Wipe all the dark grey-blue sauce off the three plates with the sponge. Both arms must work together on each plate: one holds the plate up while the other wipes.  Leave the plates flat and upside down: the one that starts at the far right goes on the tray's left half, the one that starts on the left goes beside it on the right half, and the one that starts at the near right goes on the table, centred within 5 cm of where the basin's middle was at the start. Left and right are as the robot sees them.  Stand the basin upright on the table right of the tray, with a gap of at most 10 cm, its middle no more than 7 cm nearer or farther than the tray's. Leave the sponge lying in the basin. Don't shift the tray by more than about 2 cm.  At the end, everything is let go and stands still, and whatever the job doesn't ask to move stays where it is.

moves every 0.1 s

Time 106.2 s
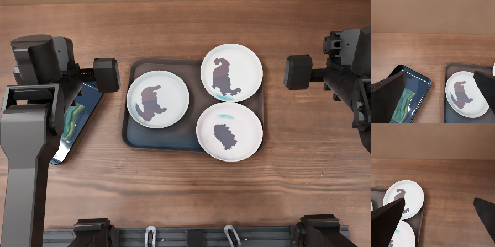C571 R568644334497562578600500504087 L443645333495564577600500506086

R509506494498503500500 L491509501496503500500
R518512487496506501500 L482517503493506500500
R531521475493510501500 L468533504488511499488
R541528468491513501500 L459542506484515499488
R545531464490514502500 L454547506482516499489
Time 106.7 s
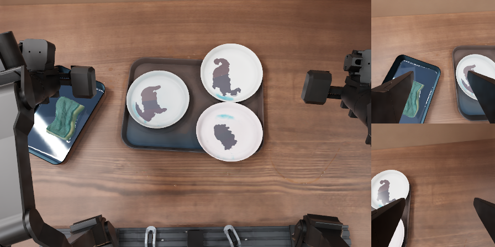C571 R582653324509570571599501487086 L429659335508577563599498490070

R545530464490514502500 L454546506482516499495
R543529465490514501500 L453546506482516499486
R541527467490513501500 L453546506481516499500
R529519477493509501500 L453545506483515499486
R519512485496506500500 L454543505484514499500
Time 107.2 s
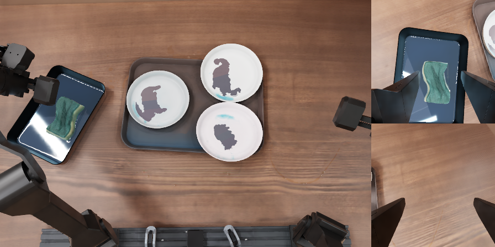C571 R600665309520580556594499467086 L405683337524592531593488466047

R508506494 L455539505488510500488
R502502499 L457535505491507500500
L461529506496503500489
L464526505
L475518504500500500494
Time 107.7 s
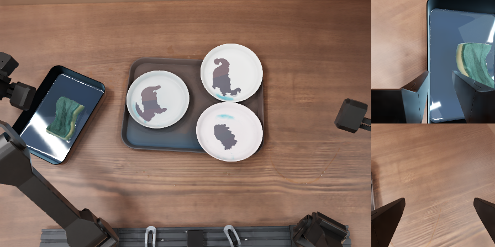C571 R601666308521581555594499466086 L387698339526595519590483459030

L483511503
L492504502
L497502500
hold
hold
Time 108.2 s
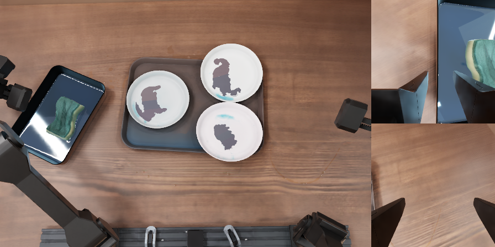C571 R601665308521581555594499466086 L383702339527594519590483460032

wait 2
L501509501498501496500
L502518502496501492500
L504525500496501493500
L505527499498500496500
L505522499
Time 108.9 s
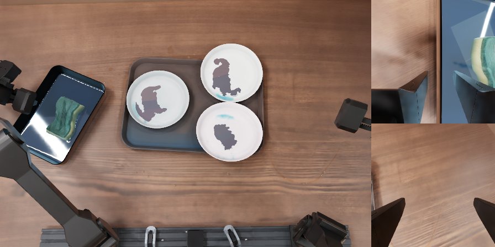C571 R601665308521581555594499466086 L385711339535593515588474460032

L504516499
L501507499500500500468
L501502500500500500468
L500499500500500500483
hold
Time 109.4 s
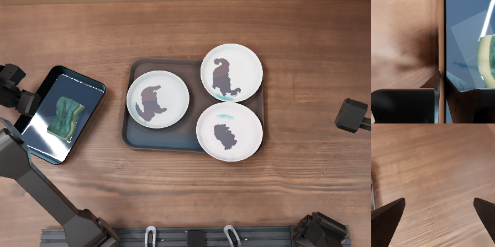C571 R601665308521580556594499466086 L385714339535593515587474459003

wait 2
L501494498499500498498
L503486495498500495498
L517474489498500494498
L531465484498500495498
L548467485
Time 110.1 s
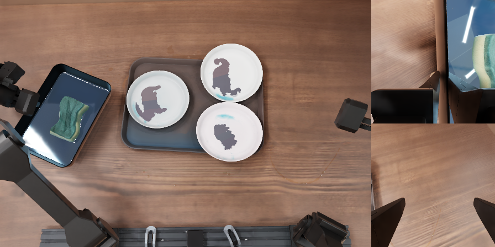C571 R601665308521580556594499466086 L394703334541591511585467460004

L558472488
L564481493
L566486497500499501497
L568493498499497501497
L568497499500496501497
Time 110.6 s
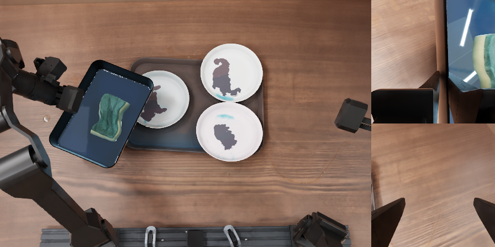C571 R601665308521580555594499466086 L426695332539591511587467462004

L568499500501495501497
L569500500501495500497
L568500500501494498497
L569499500501495497497
L569499500500495497497
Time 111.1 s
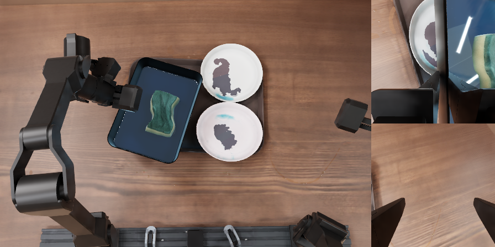C571 R601665308521580555594499466086 L461695332539591515589467470004

L569498500500496497497
L569499499500496497497
L568498501501495498497
L568497501501495499497
L569497501500495499497
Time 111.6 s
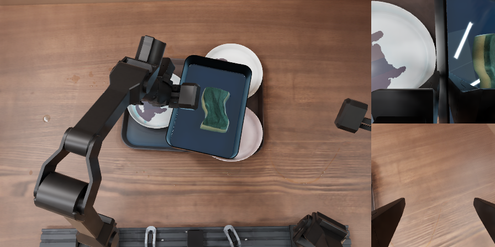C571 R601665308521581555594499466086 L496695332539590519591465477004

L570497500500495498497
L569497501500495498497
L569497501500495499497
L570495501500495499497
L567496502501495499497
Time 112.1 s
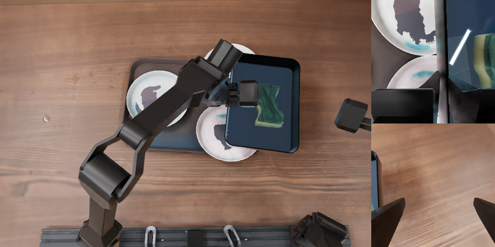C571 R601665308521581555594499466086 L530695333538590522592464485004

L566498501500496498497
L560503503500497498497
L555508505
L547512508
L541516506
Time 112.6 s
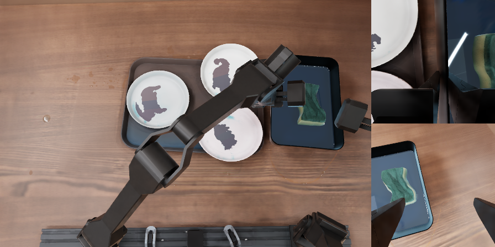C571 R601665308521580555594499466086 L558701335538590523592464488004

L528519506
L518522504
L509523502
L505521502
L503514502
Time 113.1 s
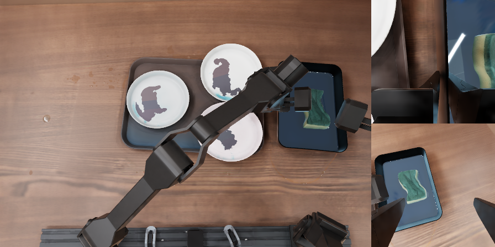C571 R601665308521580555594499466086 L564713336538590523593464488004

L503508501
L502502501
hold
hold
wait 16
L500500501500499500517
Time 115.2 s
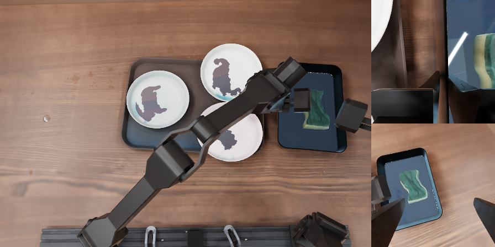C571 R601665308521580555594499466086 L565714336538589523592463488004

L500499500500499500517
L499500500500500500515
L498503499
L499503499
hold
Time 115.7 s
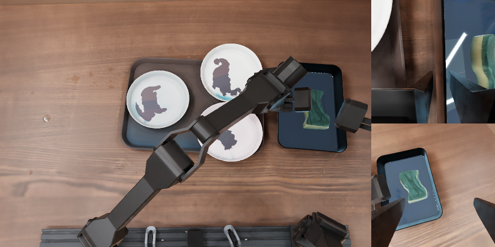C571 R601665308521580555594499466086 L565713336539589524592463488020

hold
hold
L492485495
L483470491
L471467486497497501500
L464472484494495501500
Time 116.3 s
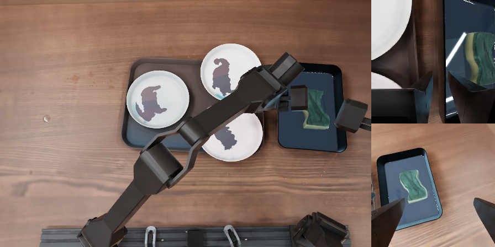C571 R601665308521580555594499466086 L557703332538590522593463491020

R498506503501497500500 L453480479491493502508
R496513506501495500500 L446483477489492502508
R491525513502490500500 L443491475487491502508
R489532518502487500500 L444495475487490502500
R488537521503485500500 L444501475488490502500
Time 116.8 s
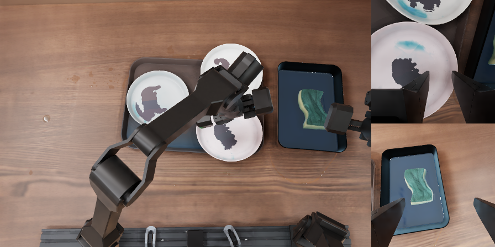C571 R598676313513579560598500479086 L530696320532594510593467512029

R487537520503485500500 L444506474488490502500
R486537520503485500500 L446511476488490502500
R487538520502486500500 L450513478488491502500
R488536518502487499500 L464510483491494501500
R489533517502487499500 L477506489494496501500
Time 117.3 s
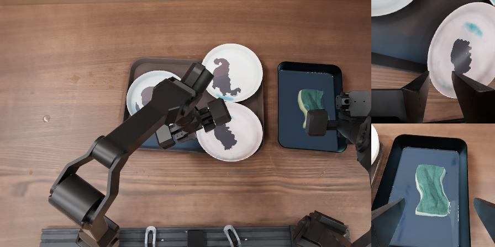C571 R593693322499576564600500501086 L508700310529596497591473531029

R492523512502491500500 L491502495
R495515508501494500500 L497501498
R498507503
R499502501
hold
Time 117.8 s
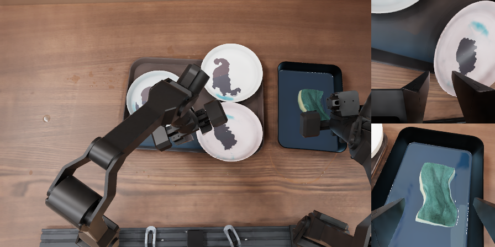C571 R590700326493575565599500511086 L506701309529596496591474533029

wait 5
R500511503 L503510499
R499520506 L505519500500500499500
R498529508 L505525499
R499531509 L503526500
R500525507 L503521501
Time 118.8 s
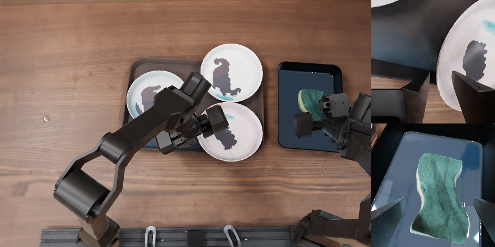C571 R590711329493575565599499512086 L508710309530595496591473532029

R499518504 L502514501
R500509502500500501460 L500506501500500500472
R499503501500500501460 L499503499500500500472
R500501500500500500460 L499502500500500500485
R500501500500500500460
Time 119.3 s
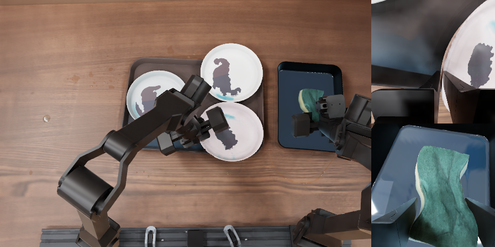C571 R589715330492575566599500512055 L508713309530595496590473533003

R500501499500500500460
R500500500500500500460
R499500500500500500460
R500488500 L500491499
R500476499 L500481499
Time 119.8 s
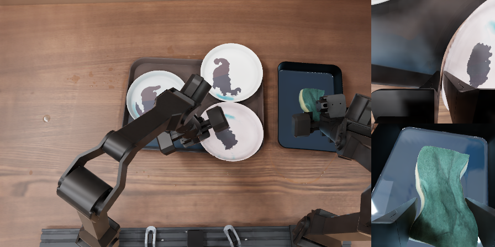C571 R589712330492575565599500512055 L508711309530595496590473533002

R498459499500499500490 L495467499501502500498
R494450497500498500490 L489458498502502499499
R480453489500492500490 L471462497505507497499
R467462482501486501490 L456472495508511496499
R451472475501478502490 L445481493509514495499
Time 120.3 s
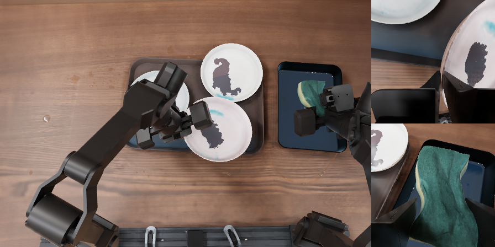C571 R580691325482575564597501525055 L494694308533594499592468520002

R441478470501474502490 L445483494510515495499
R436481467501473500490 L459488495507511496499
R437482466501475500490 L474492496505508497499
R437482466500475500490 L489496498502503498499
R437481466501474501490 L497498500
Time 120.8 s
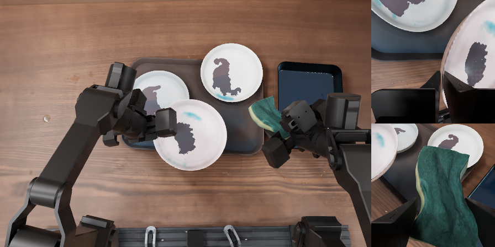C571 R549681309455574550575502566055 L479690306538592502592462503002

R437481467501473502490
R437481468501473503490
R439486479501477503490
R442491489501482504490
R446500506500491503490
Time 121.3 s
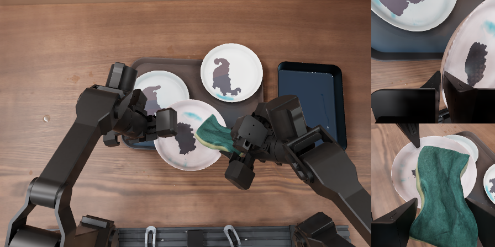C571 R519675298435571529544504590055 L479690306538592502592462503002

R449506517500496501490
R461515517
R472522513
R485519507
R492513503
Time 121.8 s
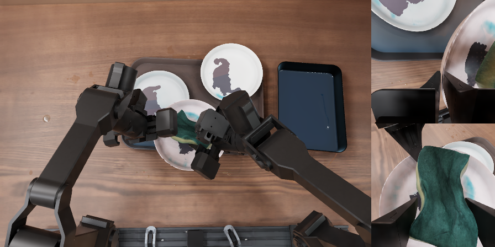C571 R504683304435571528543504590055 L479690306539592502592461503002

R498506501
R500503500
hold
hold
hold
R500505499501501500506
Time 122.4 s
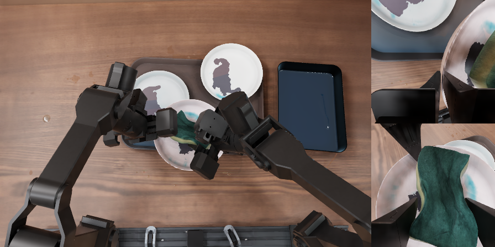C571 R504684305435571528543503590055 L479690306539592503592461503002

R501510498502502499500
R501512499
R500511501
R500507504502500502500
R502505508504500503500
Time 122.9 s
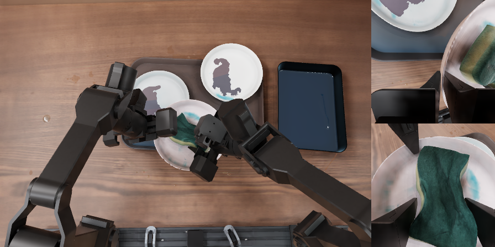C571 R504689305435569532544501590056 L479690306538592503592462503002

R496503505505500505500
R489502501506500506500
R488501491502500503500
R491501483498500499500
R498500486496500496500
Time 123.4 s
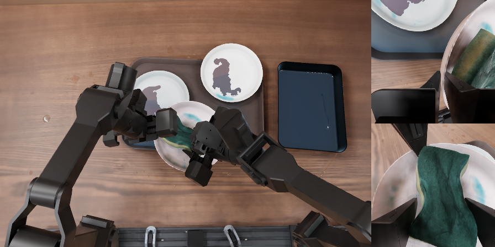C571 R501690303432565535545499590056 L479690306538592502592462503002

R505501491495499495500
R512501501495499496500
R516502509496500496500
R514502516499500499500
R511503518501500502500
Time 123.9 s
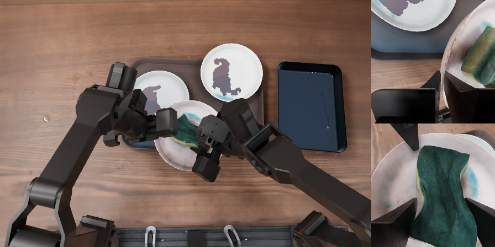C571 R505689304435570530544502590056 L479690306538592502592461503002

R503502514502500505500
R495500509503500506500
R488500498503500505500
R485499490502500504500
R487500484499500501500
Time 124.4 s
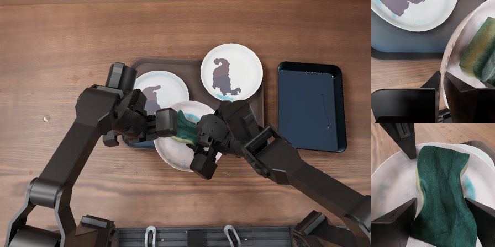C571 R502690306430563533544502590056 L479690306538592502592462504002

R491500482497500499500
R499500486496500496500
R505501491495500495500
R512500501495499496500
R515501509496499497500
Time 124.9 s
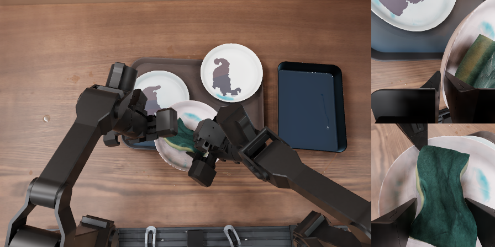C571 R503689302433569528544506590056 L479690306539592502592461503002

R514502516499500499500
R510502518501500502500
R502501514503500505500
R495500509503500506500
R488499499503500506500
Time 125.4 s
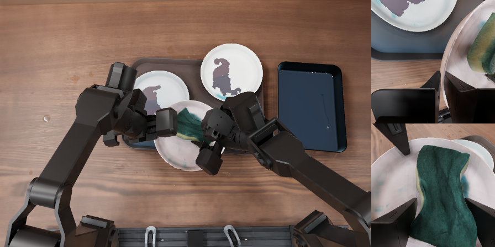C571 R505690308430565530543506590056 L479690306538592503592462504002

R485499491502500505500
R487499484500500501500
R490499481497500499500
R499500487496500496500
R507501494496500495500
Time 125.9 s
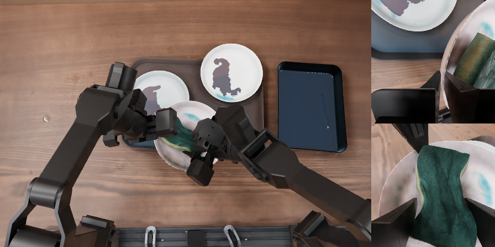C571 R501690302430566528544508590056 L479690306538592502592462504002

R511500503499500494500
R512500510502500495500
R513485505502500497500
R516472497
R528472485
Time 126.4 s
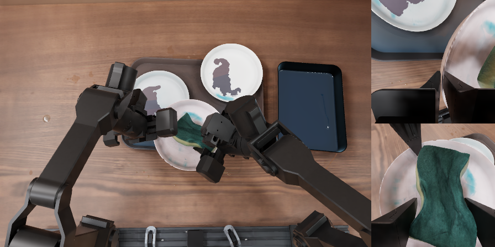C571 R509683302434569529544505590056 L479690306538592503592461503002

R540479480
R550488482500505498500
R554490487500511497500
R555493501498520497500
R553493514497527498500
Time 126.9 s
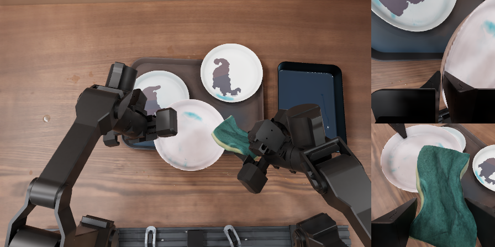C571 R534676298443572540561504579056 L479690306538592503592461503002

R552491522498531497500
R552491524498534496500
R550491523498533496500
R548492522498531496500
R535494516499522497500
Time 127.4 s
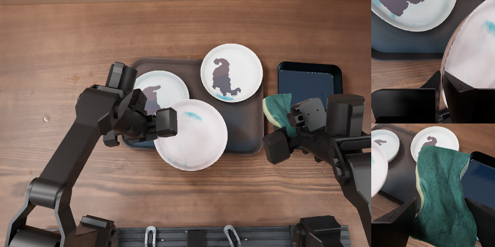C571 R558672308476577560593501536056 L479690306538592503592461503002

R522496510499515498500
R509498505499507500500
R503499502
hold
hold
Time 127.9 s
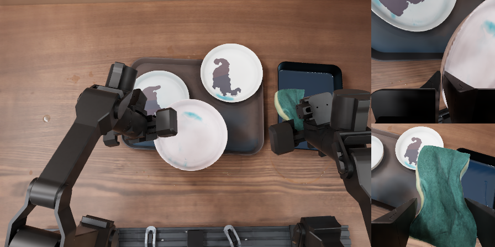C571 R561672310483577561596501527056 L479690306538592503592461503002

hold
L492494506506502505499
L485489512511504509499
L473478523520507517499
L465471530526510522499
L460467533528511524499
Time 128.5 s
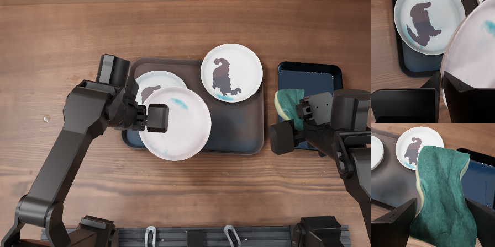C571 R561672310483577561596501527056 L468680315517595527598487485002

L460468533528511524499
L460470530527511525499
L458473529526511527499
L454478526523510528499
L453481524521509529499
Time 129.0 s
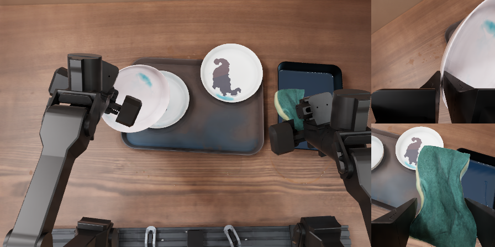C571 R561672310483577561596500527056 L446667330487575565587540471002

L450486520519508531499
L448490518517507533499
L445496515515506535499
L444498513514505536499
L442501511513504537499
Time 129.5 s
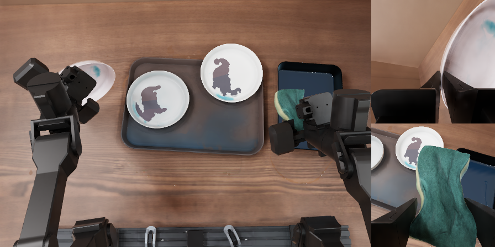C571 R561672310483577561596500527056 L419664338462538584545587481002

L442501510512504537499
L451506508510503531499
L461510507508503526499
L479517505505502514499
L490521502502501506499
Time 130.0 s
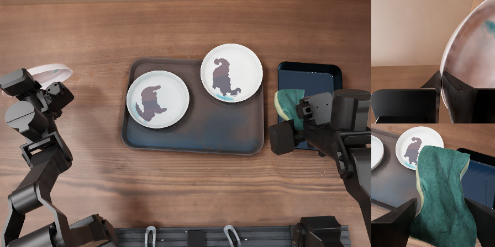C571 R561672310483577561596501527056 L399670341457509590503600492001

L499518501
L499513499
L500506500
hold
hold
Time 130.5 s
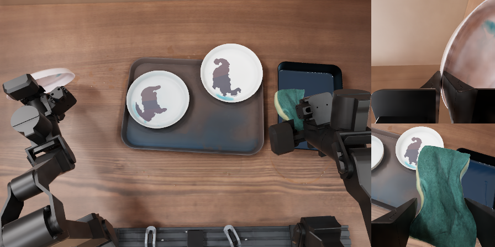C571 R561672310483577561596501527056 L399674341457508590504600492001

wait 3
L501502500500500501499
L501506500500499502499
L501506500
L500504500
L502505495499500500514
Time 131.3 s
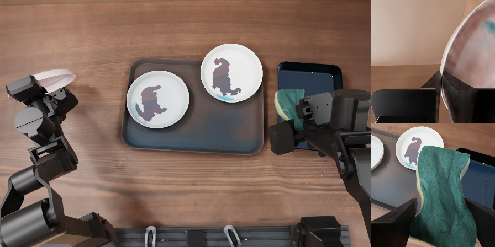C571 R561672310483577561596501527056 L399676341456508589502600492002

L504506491498500499507
L506507487497500498510
L507508484495501497500
L508511481493501496514
L509512480492500495506
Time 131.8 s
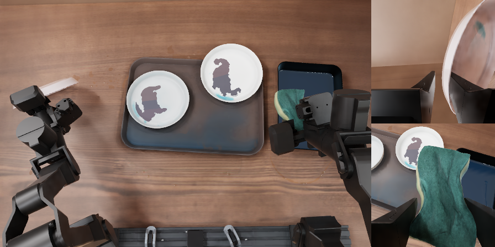C571 R561672310483577561596501527056 L403680334458516589506599485017

L510514480490500495515
L510517480489500494510
L510521481487500494516
L508523481486500494509
L507524484485500493518
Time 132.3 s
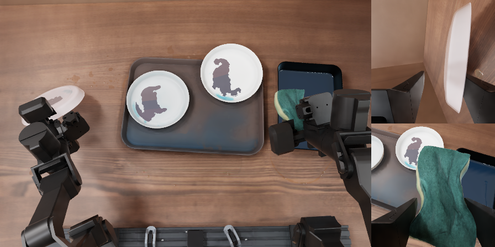C571 R561672310483577561596501527056 L407689324460539583516592464043

L506525486485500493510
L505526490485500493517
L504526492485500493509
L502526495485500493516
L502526496486500493509
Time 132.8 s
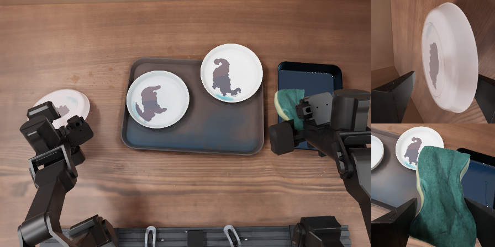C571 R561672310483577561596501527056 L410702320467564570527577442069

L501524499487500494513
L500523500488500495507
L499518501491500496510
L499515501493500496505
L504508493496500498500
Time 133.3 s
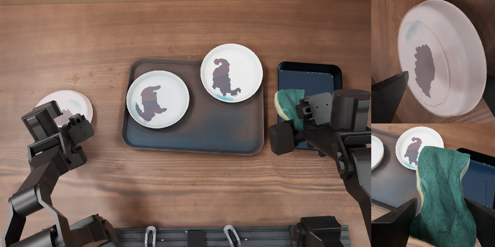C571 R561672310483577561596501527056 L410711320472576559532565431083

L508503484
L509486482
L506470484
L513465493500492491490
L520469500499485483490
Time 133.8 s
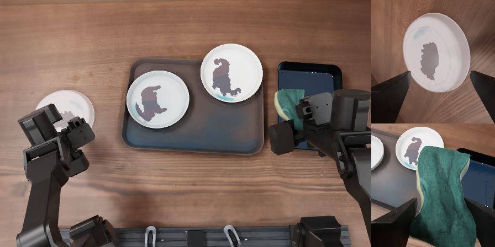C571 R561672310483577561596501527056 L415701314475579556541561432072

L531477507498475472478
L537486510497469466486
L540493512496465464472
L540495513496465465490
L538501513493463468485
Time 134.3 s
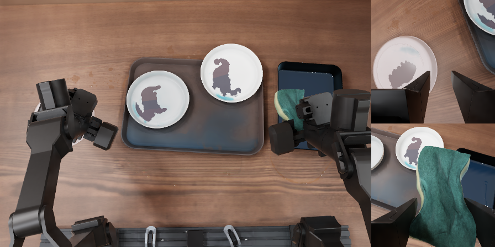C571 R561672310483577561596501527056 L434695320496590543594518470030

L539505513490462469500
L539511512486462472494
L539514513484461473500
L537517512483462476500
L535517511483464477500
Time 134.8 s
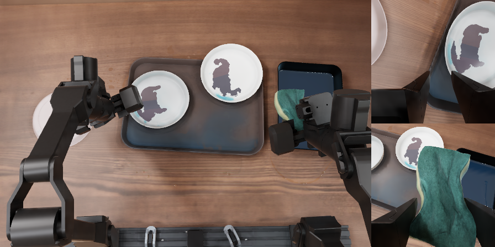C571 R561672310483577561596501527056 L453701326517596524589475538027

L525512508488475484500
L516508506493484490500
L507503502497493496500
L502501501499498499500
L501500500
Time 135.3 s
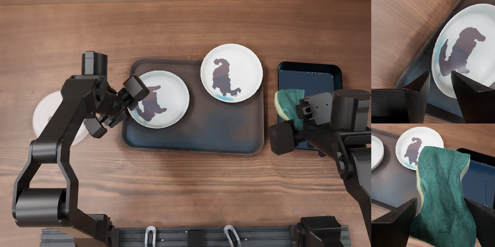C571 R561672310483577561596501527056 L459704328525595519576469557027

hold
hold
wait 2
L501511500499499499500
L503520502
L503525502
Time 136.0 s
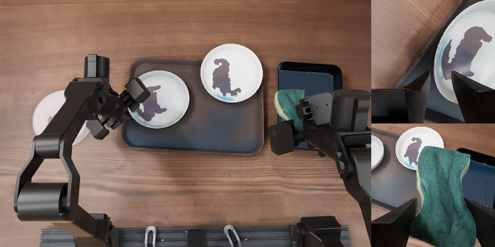C571 R561672310483577561596501527056 L459709329525595519575469558027

L503525503
L502520502
L502514501
L501506501500499500473
L500502500499499500473
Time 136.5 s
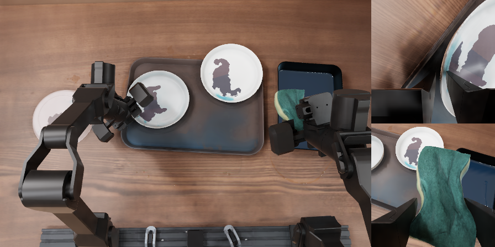C571 R561672310483577561596501527055 L460716329525595519575468558009

L500500501500500500487
hold
hold
hold
L500491499
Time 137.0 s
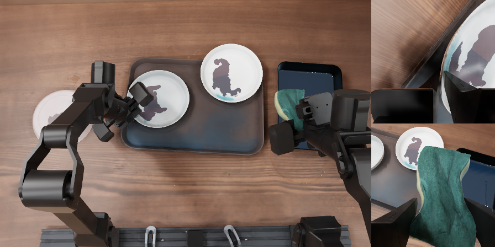C571 R561672310483577561596501527055 L460716329525595519575468558004

L500482500
L504470498
L508465494499501499498
L525474483499502497499
L539485475499502495499
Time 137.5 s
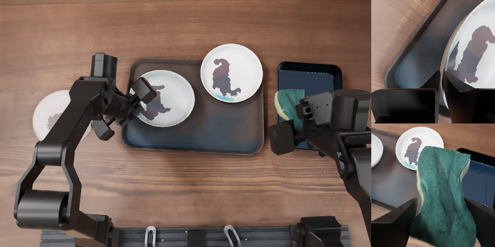C571 R561672310483577561596501527055 L464704326526595518576468557002

L550496466498503494499
L553498465498504494499
L555500463498504495499
L555499464498503495499
L548505470499502495499
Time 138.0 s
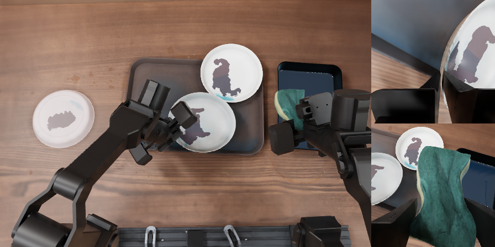C571 R561672310483577561596501527055 L493704307536592512576463554002

L540511475499502496499
L526517484
L517520490
L508516496
L503511498
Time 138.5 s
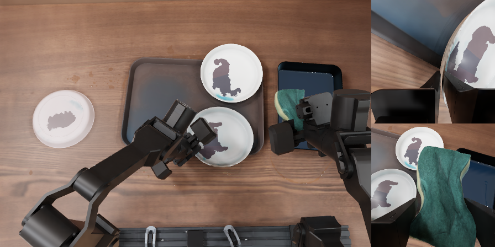C571 R561672310483577561596501527055 L503711301539592511576462553002

L500504501
hold
hold
hold
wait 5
L499500500500500500519
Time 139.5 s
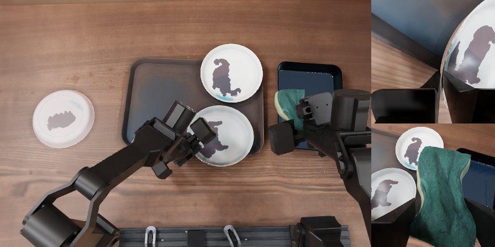C571 R561672310483577561596501527055 L503712301539591511575461553002

L499500500500500500519
L499501499500500500516
L501499502
hold
L501498501
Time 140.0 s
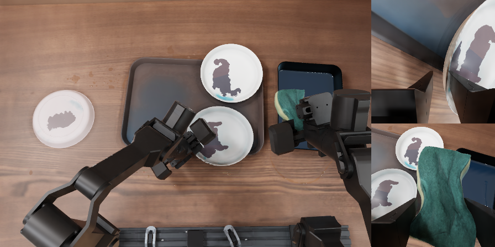C571 R561672310483577561596501527055 L503712301539592511575462553019

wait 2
L497484500
L494467501
L498464519503501501505
L504470535505502502505
L510478553508503503509
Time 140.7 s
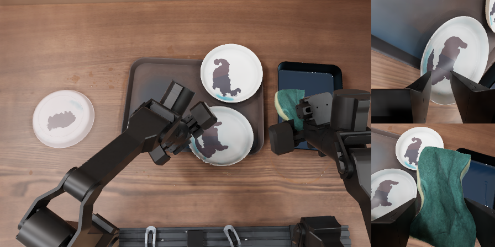C571 R561672310483577561596501527055 L503699310538592514577460550024

L511485561508503504506
L512495565509503505500
L514501564508503505500
L513510562507502505500
L513513560507502504500
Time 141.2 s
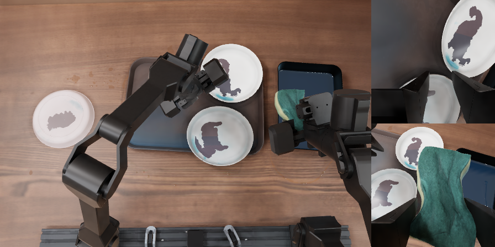C571 R561672310483577561596501527055 L509700342531592525582461541029

L509512543505502503500
L505509527503501502500
L502504512
L501501503
hold
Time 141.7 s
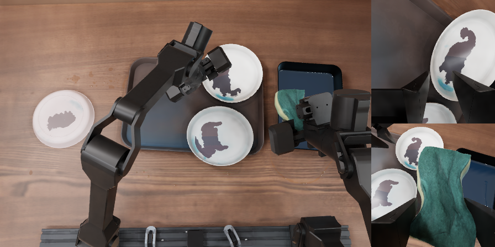C571 R561672310483577561596501527055 L511703352529591528584462539029

hold
L503509502
L505519502
L505527501499501500500
L504528501
L504521501
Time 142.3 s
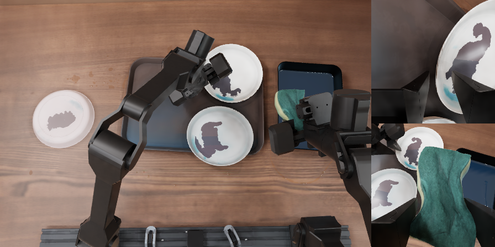C571 R561672310483577561596501527055 L512713353529592528584462538029

L503515501
L501506501499500500472
L500503500499500500472
L500500500500500500486
hold
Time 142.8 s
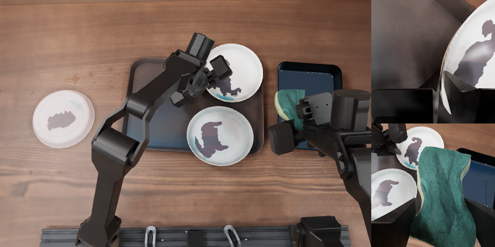C571 R561672310483577561596501527055 L513716353529592527584462538004

hold
L500502498
L500490499
L501480499
R491500496501493500500 L496466495500501500497
R481500492501487501500 L493459490500502500500
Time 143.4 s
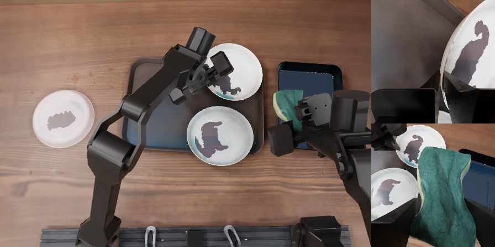C571 R559672309479577560595501532055 L512707351529592526585463538002

R464502485502477502500 L481466474498507500500
R453503480502470503500 L471476462498511499500
R447503477502467503500 L463485452497513499499
R448502477503466503500 L462488447497514499499
R449503480502469503500 L461488445497515499499
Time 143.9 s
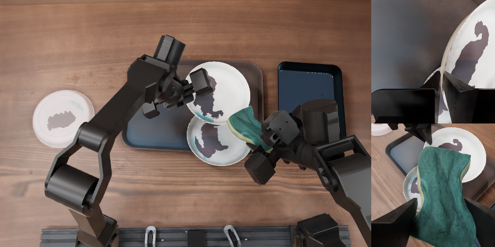C571 R536673300447573543566503575055 L497696330534593515590463522002

R449503483502471503500 L462488446497515499499
R450504494502480502500 L463488448497514499499
R452506504501487502500 L465489451498513499499
R455508514500494501500 L475492464498510500499
R458510519 L483494477499506500499
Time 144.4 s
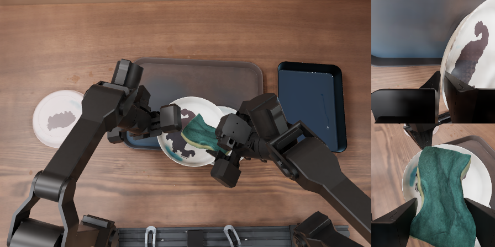C571 R512677300435571528543504590055 L481690308537593503593463504002

R469516514 L493497490
R480521510 L497499497
R490517505
R495511502
R498505501
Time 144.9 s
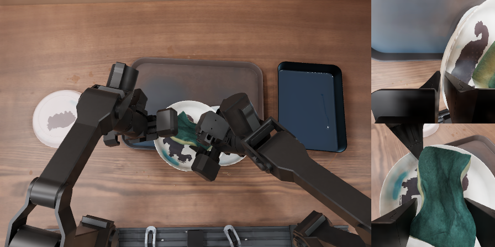C571 R505684304435571528543503590055 L479690306538593503593462503002

R499503500
hold
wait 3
R499507500497505505500
R498514500494509509500
R497515500495507507500
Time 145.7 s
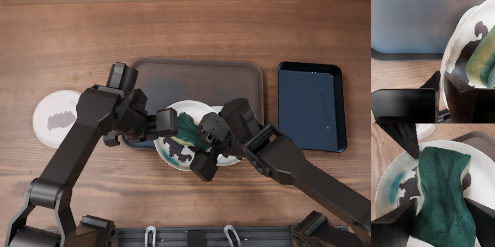C571 R504688304433568530550511586055 L479690306538593503592462503002

R498512500498502503500
R501509504502500501500
R502505507503500502500
R497504504504500503500
R489503500506500505500
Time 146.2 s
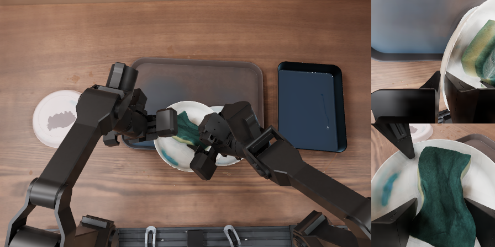C571 R503691305429563533549510586055 L479690306537593503593463503002

R488502492502500502500
R489500485498500499500
R497500485495499497500
R504502489494499495500
R512503499495499496500
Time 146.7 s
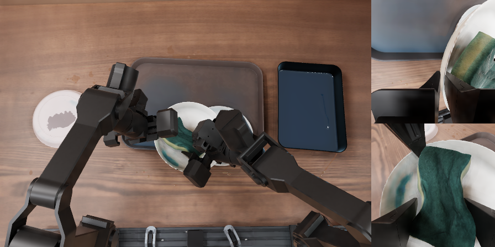C571 R501690301431565531550512586055 L479690306538593503592462503002

R517504507496499496500
R516504514498500499500
R513505516501501502500
R504503513503500504500
R497501509504500505500
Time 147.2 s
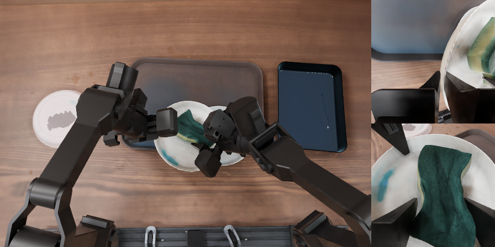C571 R506691307429564531549513586055 L479690306538593503593462503002

R488499500504500505500
R484499492502500505500
R485498485500500502500
R489499482497500499500
R497500486495500496500
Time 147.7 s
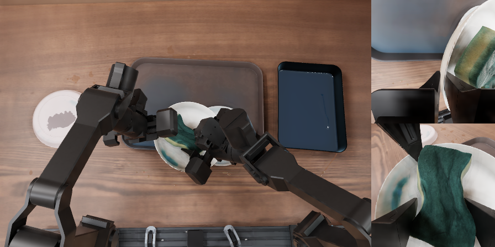C571 R500691302427561532549514586055 L479690306537593503593462503002

R504502490494499495500
R512503499494499495500
R516503507496499497500
R516504514499500499500
R513504517502501501500
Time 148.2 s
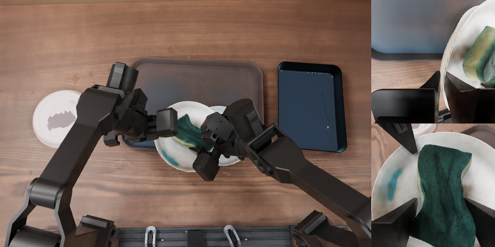C571 R505691305430566527549517586055 L479690306538593503593462503002

R504502513504502503500
R496500508505501505500
R488499499503499506500
R484499492501498506500
R485499485499499502500
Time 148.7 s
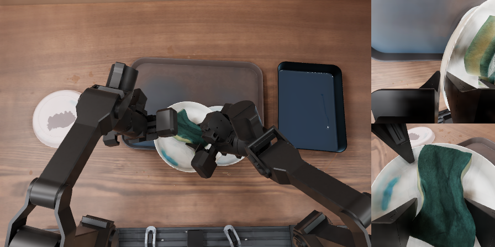C571 R502691306425558531548516586055 L479690306537593503593463503002

R488498482497499499500
R498500487496499496500
R506501493495499495500
R511501501498500495500
R513501508501501495500
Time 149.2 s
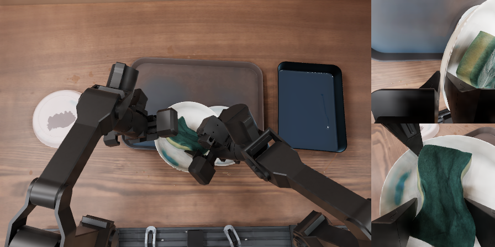C571 R503691302429565527549518586055 L479690306538593503592462503003

R514487504502500497500
R516474496
R528474487501501498500
R539481481501502497500
R549488482501507495500
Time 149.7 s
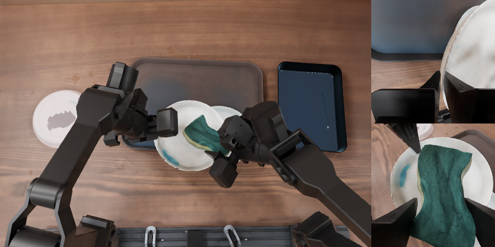C571 R517681298433567531552513585055 L479690306538592503592462503002

R554491486501511494500
R556493501499517495500
R555491513498521497500
R554488521498526496500
R554488524499530493500
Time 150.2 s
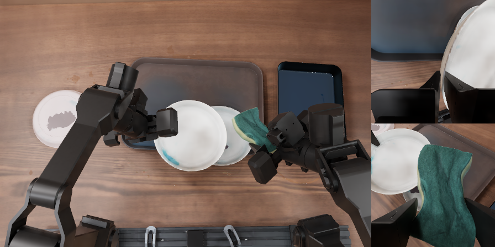C571 R544676302453573550578509561055 L479690306538592503592462503002

R551488524499530492500
R549490522498529492500
R534492516499521494500
R523495511500514496500
R510498505500506498500
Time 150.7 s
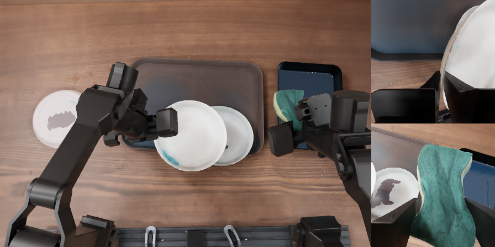C571 R561672310482577561596501528055 L479690306538592503592462503002

R503499501
hold
hold
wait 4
L501494506506505504499
L502488511512509507499
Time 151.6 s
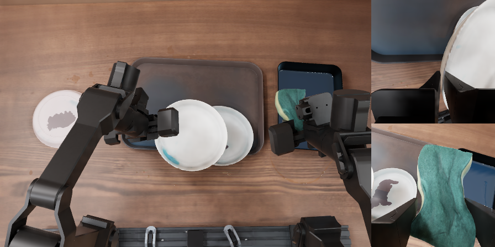C571 R561672310483577561596500527055 L480688307535593506594465498002

L502477522523516512499
L503472527529520515499
L504467530532522517499
L503468530531522517499
L503471530531522518499
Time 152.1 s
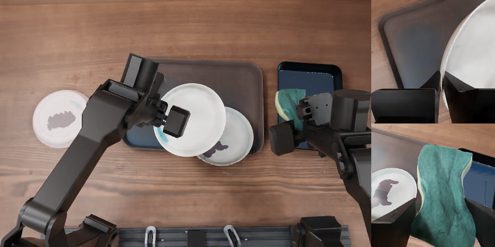C571 R561672310483577561596500527055 L481675320519589542590502455002

L503473530531521518499
L503477530531520519499
L502480530530520520499
L502485531530519521499
L502488532530519522499
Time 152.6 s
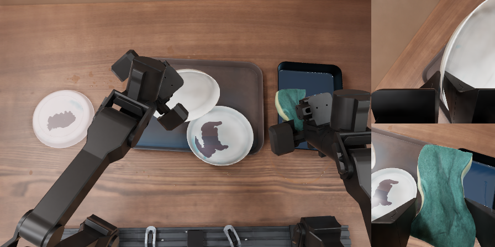C571 R561672310483577561596500527055 L482665336515562577559557443002

L502494531530518523499
L502496532531517523499
L501500532530516524499
L501500532530516525499
L502503528527515522499
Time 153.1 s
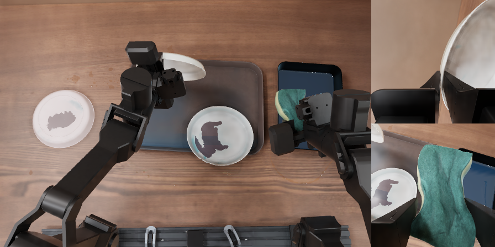C571 R561672310483577561596500527055 L483664352523524594513595473002

L501507524524513519499
L502516514515508511499
L501522507507504505499
L500520503
L499513501
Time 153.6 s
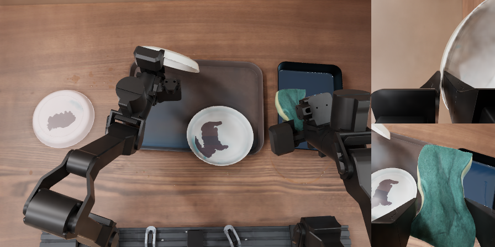C571 R561672310483577561596500527055 L483673357531511594498599489002

L500506500
L500503500
hold
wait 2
L501504499499501501499
L500506499498502502499
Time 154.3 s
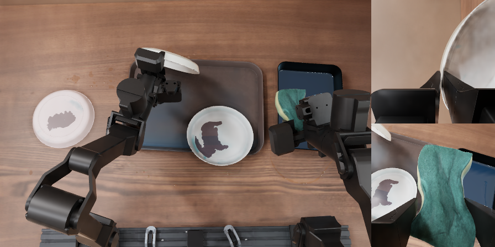C571 R561672310483577561596500527055 L483674357532512594497599489002

L500506500
L500504500
L498504495499499501514
L496504491499499501507
L496507487497500501509
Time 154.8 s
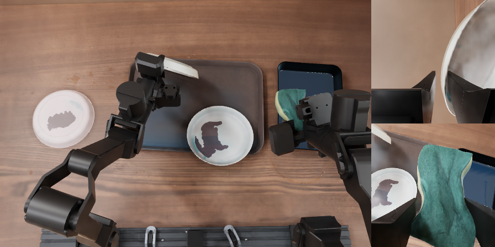C571 R561672310483577561596500527055 L482677355532515594495599486010

L494508484495500502500
L493510481493500502514
L493513479492499503507
L493515479490499504515
L493516479489500504509
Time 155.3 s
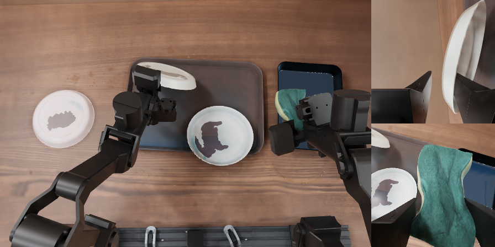C571 R561672310483577561596500527055 L479682345530529591490596473027

L493519480487500504516
L493521481487500504509
L494524483486500505517
L495526485485500505510
L496526489485500505517
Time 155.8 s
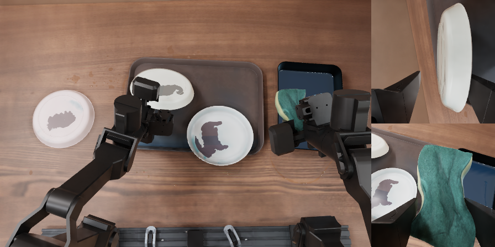C571 R561672310483577561596500527055 L476694336527552581483585451053

L497526492485500505509
L498525495486500505516
L499525497487500505508
L499523499488499504513
L500521499489500504506
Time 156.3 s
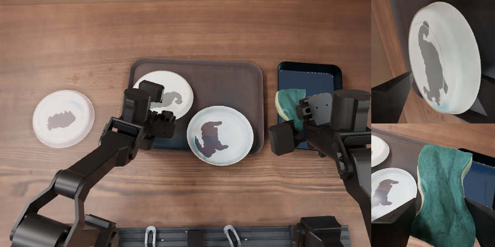C571 R561672310483577561596500527055 L476706334523572566477570432074

L500517501491500503509
L500515501492500502500
L497508493496500501500
L494503484
L494484482
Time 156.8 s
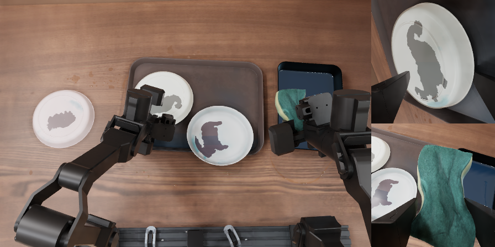C571 R561672310483577561596500527055 L474710330520578560475563426080

L495467484
L502465486494489493492
L508474486488479487492
L515485484481468480481
L517494483478463477490
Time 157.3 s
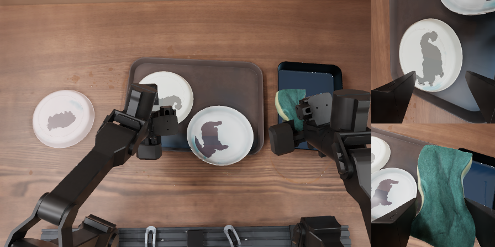C571 R561672310483577561596500527055 L477698323519583553504553415064

L519498482476459475478
L519499482476459476493
L520499482476459478481
L520500482476458480500
L520501482477456484492
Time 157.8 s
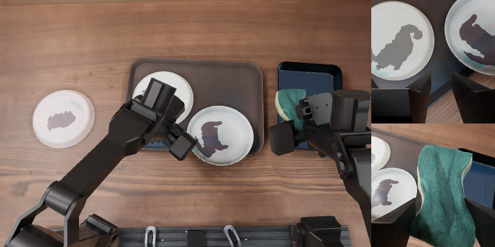C571 R561672310483577561596500527055 L488697313523593530581499441027

L520503482476455487505
L519505483475455489500
L518505483475455491500
L519505483475456492500
L518504484476458493500
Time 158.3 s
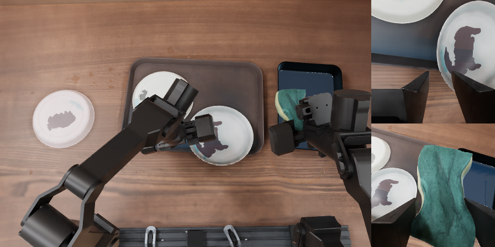C571 R561672310483577561596500527055 L498699305524597508595475521029

L513503488482470495500
L509502493489480497500
L504501497495491499500
L502500499498497499500
hold
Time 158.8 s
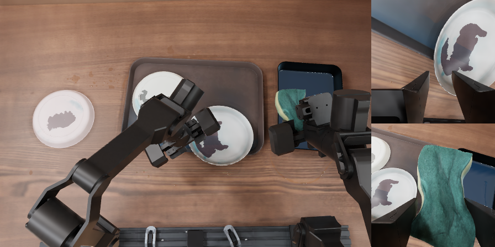C571 R561672310483577561596500527055 L501700302527596500585476547029

hold
hold
hold
L501510501
L502520503
L503525503499499500500
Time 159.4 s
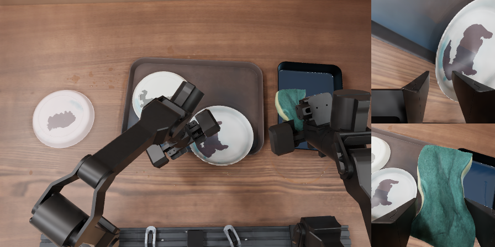C571 R561672310483577561596500527055 L502705303527596500585476547029

L503525503
L502519502
L502513501
L501507500500500499472
L500503500500500499472
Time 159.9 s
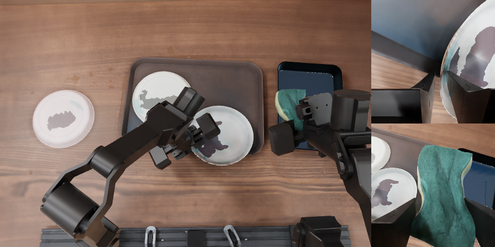C571 R561672310483577561596500527055 L502712303527596500585476547010

L500500500500500500486
hold
hold
hold
R488501495500492501500 L499492498
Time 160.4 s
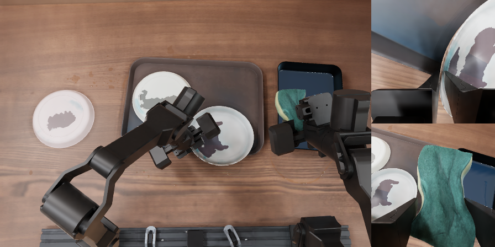C571 R561672310482577561596500528055 L503712303528596500585476547004

R474502490500485503500 L499483499
R454503481500474505500 L497468500501502499497
R442503475501466506500 L493460501502503499497
R436502473501463507500 L479462503505511497498
R437502473501464507500 L465469505508519495498
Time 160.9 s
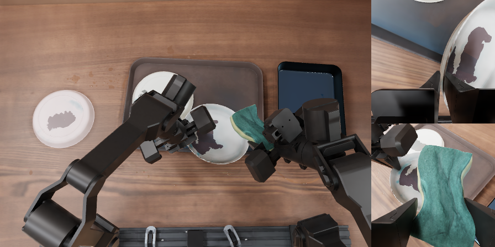C571 R537673300448574544570507571055 L496697304529596500589473538003

R439504484500472505500 L456478505511524494498
R442506494500479504500 L454482505512525494498
R446508508501488502500 L466488504509519496498
R450510518500496501500 L478491503506512497498
R462516517 L492495502502505499498
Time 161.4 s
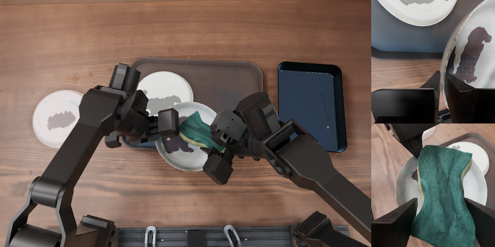C571 R510678301435571529549510586055 L479691305537593502593463504003

R474522513 L497497501
R486520506 L501498500
R492513503
R497505501 L500498501
R499502500
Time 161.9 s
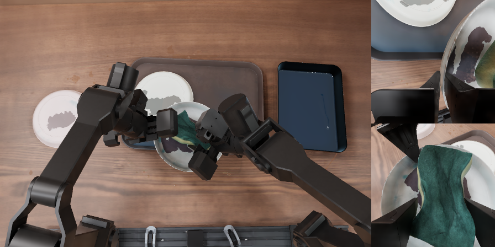C571 R504684304435571529549510586055 L479690305537593502593463503003

hold
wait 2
R498509499497503504500
R497519498493505507500
R497518500495504505500
R497512500
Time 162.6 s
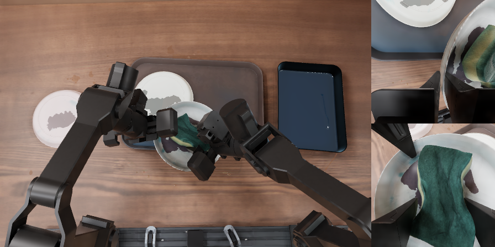C571 R503690303433569528553519583055 L479690306537593502593463503003

R500508504502500501500
R503506508503500502500
R497504505505501503500
R490502502506501504500
R487501492502500502500
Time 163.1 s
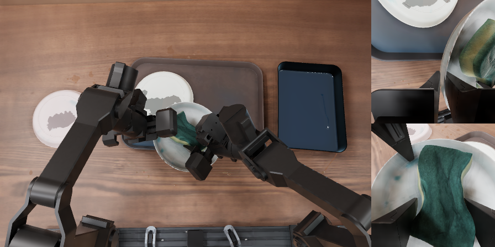C571 R501692305430563533553515584055 L478690306536593502593464504003

R488499485498499500500
R496500486495499497500
R503502489493499495500
R512503499494499496500
R517505505495499497500
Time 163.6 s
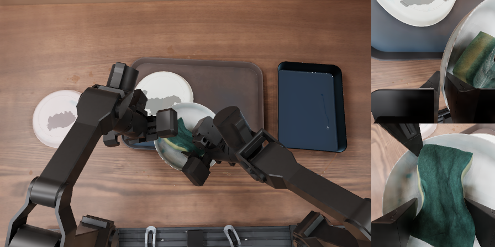C571 R501691301432568527552520583055 L479690305537593502593463503003

R517506512498499500500
R514506516501500501500
R505504513503501504500
R497502510505501505500
R489500501504501505500
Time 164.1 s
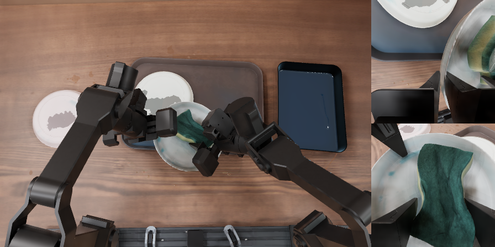C571 R504693307428563530552519584055 L479690306537593502593463503003

R484498493503500504500
R485497487499500501500
R487497483497499499500
R496499486495499497500
R504501490494499496500
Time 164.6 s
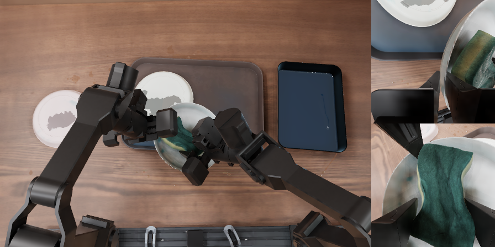C571 R499691301429564528552521583055 L479690306537593502593463503003

R512503499494499496500
R517505506495499497500
R516504513499500499500
R514505516502502500500
R505503513504502503500
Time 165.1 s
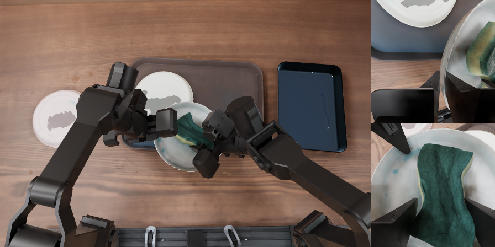C571 R506693305430566527552522582055 L479690306537593502593463503003

R497502509505502505500
R488498500504500506500
R483497493502498506500
R484497487498498502500
R487498484496499499500
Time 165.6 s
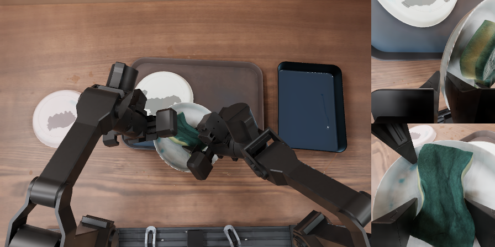C571 R500692304426560528551523583055 L479690306537593502593463503003

R497499488496499497500
R506501493495499496500
R512502501498499495500
R512501507502500494500
R517486503502500496500
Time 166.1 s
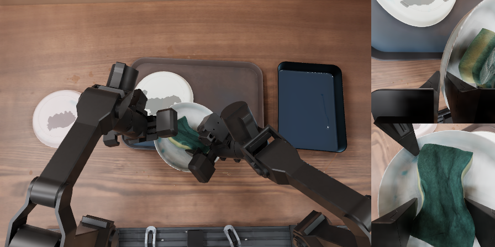C571 R502692302429566525551523583055 L479690305537593502593463503003

R521471496
R537474485501503498500
R550483477502505496500
R561490485501511493500
R564490496500516493500
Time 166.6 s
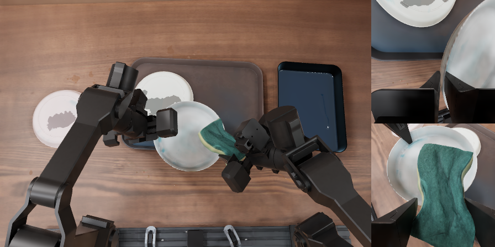C571 R526681296438571534562517577055 L479690306537593502593463503003

R565487513500523493500
R565484525500529493500
R563483530502532491500
R561483529502533489500
R545488521501525491500
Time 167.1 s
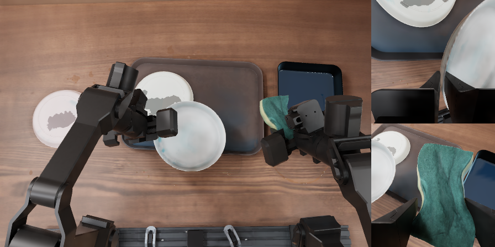C571 R556673308474577558593503537055 L479690306537593502593463503003

R530493514500517494500
R512497506500507498500
R505499502
hold
hold
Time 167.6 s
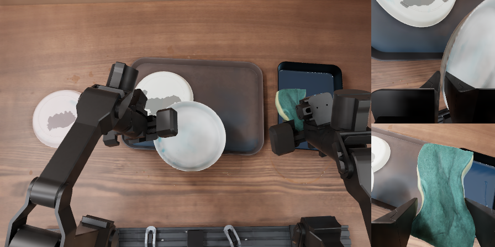C571 R561672310483578561596500528055 L479690306537593502593463503003

hold
R507507507500503501500 L506495504506505502498
R514515515499506502500 L510489508512510505498
R526528527498511503500 L518480515522518508498
R534535536499514504500 L521475518528523511498
R536540536499515505500 L524471520531526512498
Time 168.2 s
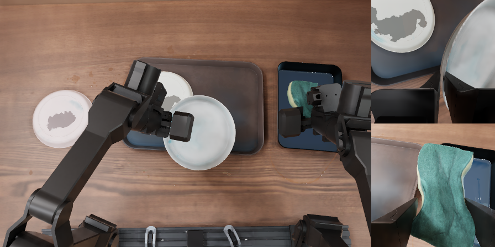C571 R572684322489578562599505511055 L487682311529593522592479468002

R534540534499514505500 L524471520530525512498
R527542524499510503500 L525473520530525512498
R522543516500506502500 L525473520530525512498
R514542507 L526475520531524512498
R510539502 L526478519531524512498
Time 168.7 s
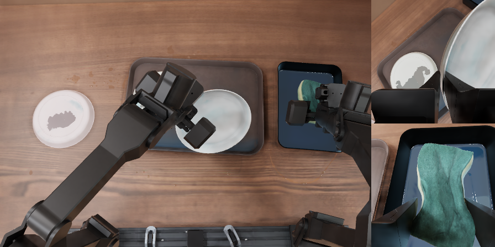C571 R583705330494578562600510498055 L499669321528578556569524432002

R505531500 L528483518531523513498
R501524500 L529486517531523513498
R500514501 L531489516532523512498
R500508501 L531492516533522512498
R500504501 L533495515533521512498
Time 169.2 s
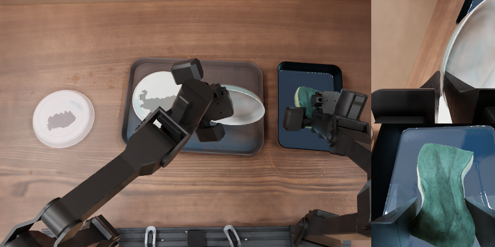C571 R584714330493578562600510498055 L515664330542548577530573438002

L534498515533521513499
L534500514533521512499
L534501513533521512499
R500498499500500500522 L530505510529519511499
R501496498499500499522 L526507510525516510499
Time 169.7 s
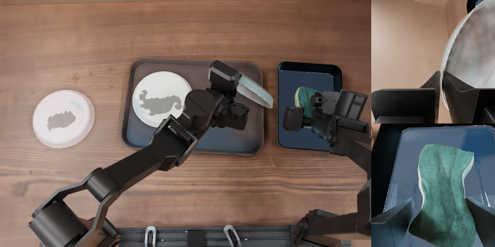C571 R584714330493578562600510498071 L531666336564517575496598481002

R500479494500500500513 L516515506515510506499
R501463490 L508522503507505503499
R501452489 L502519501
R501449489 L501512500
R500445491 L500505500
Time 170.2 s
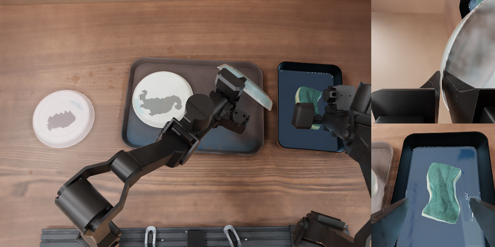C571 R585694326494578562600510498077 L534674338568513572491599491002

R500444492
R500458495
R500473497
R500489499
R500495500
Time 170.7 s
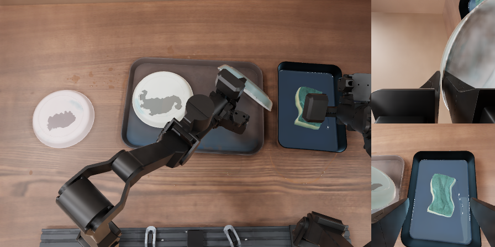C571 R585679324494578562600510498077 L534674338568513572491599491002

hold
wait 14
L499504501499500501499
L499508501497499503499
L500507500498500503499
L500504500
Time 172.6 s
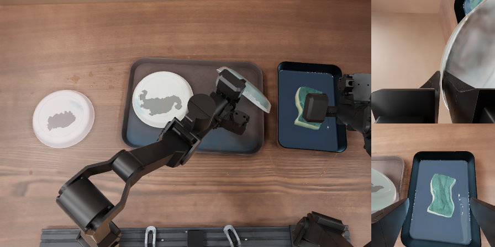C571 R585679324493578562600510498077 L534676338568516572489599489002

L497504496500500500514
L493505493498499501507
L490508489497500502509
L489507487496500503500
L486511485495500505513
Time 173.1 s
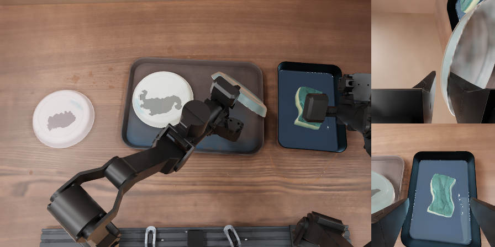C571 R585679324493578562600510498077 L529679333567521571485598485014

L485512484494500506506
L484515484492500507514
L485517484491500507510
L485520484490500508516
L486522485490500509509
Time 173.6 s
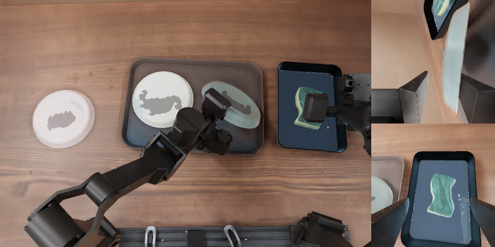C571 R585679324493578562600510498077 L522687325563539567473592471036

L488524487489500510517
L490525489489500510510
L492526491489500510517
L494526493489500510509
L496526495490500510515
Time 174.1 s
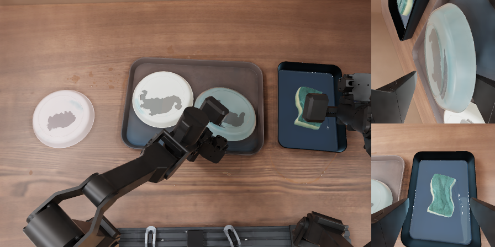C571 R585679324493578562600510498077 L517700320554562557458579455062

L497526496490500510508
L499523498491500508513
L499521499491500508506
L500517501493500506509
L501514501495500505500
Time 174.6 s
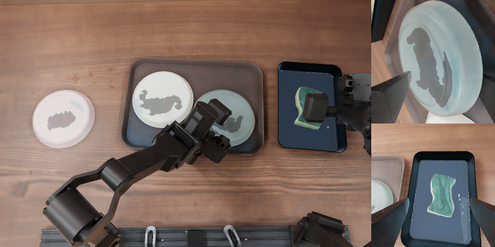C571 R585679324493578562600510498077 L517710319545576547448565445077

L495508494497500503500
L489503487
L486485486
L488469488
L487452487
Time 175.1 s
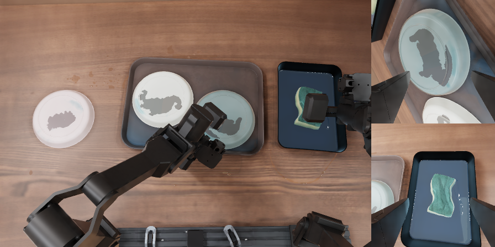C571 R585679324493578562600510498077 L512703314544577546447563443079

L485447484
L482445481
L481447480
L485463484
L490476489
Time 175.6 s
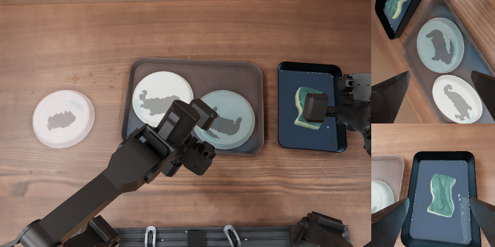C571 R585679324493578562600510498077 L504680306544577546447563444079

L496489495
L499495499
hold
hold
hold
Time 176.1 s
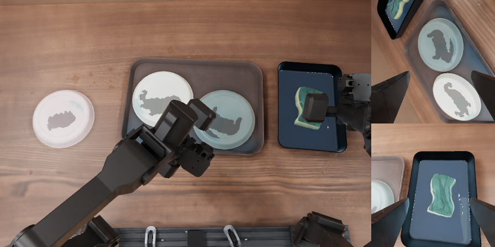C571 R585679324493578562600510498077 L504678305544577546447563444079

hold
hold
hold
hold
hold
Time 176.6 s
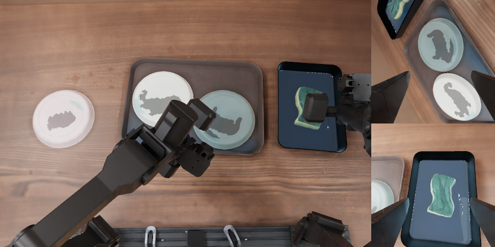C571 R585679324493578562600510498077 L504678305544577546447563444079

hold
hold
hold
hold
hold
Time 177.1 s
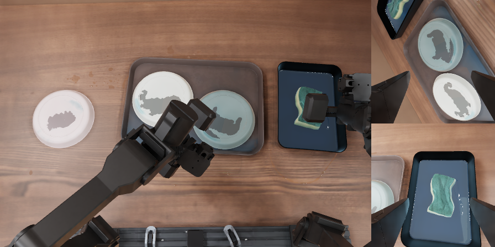C571 R585679324493578562600510498077 L504678305544577546447563444079

done
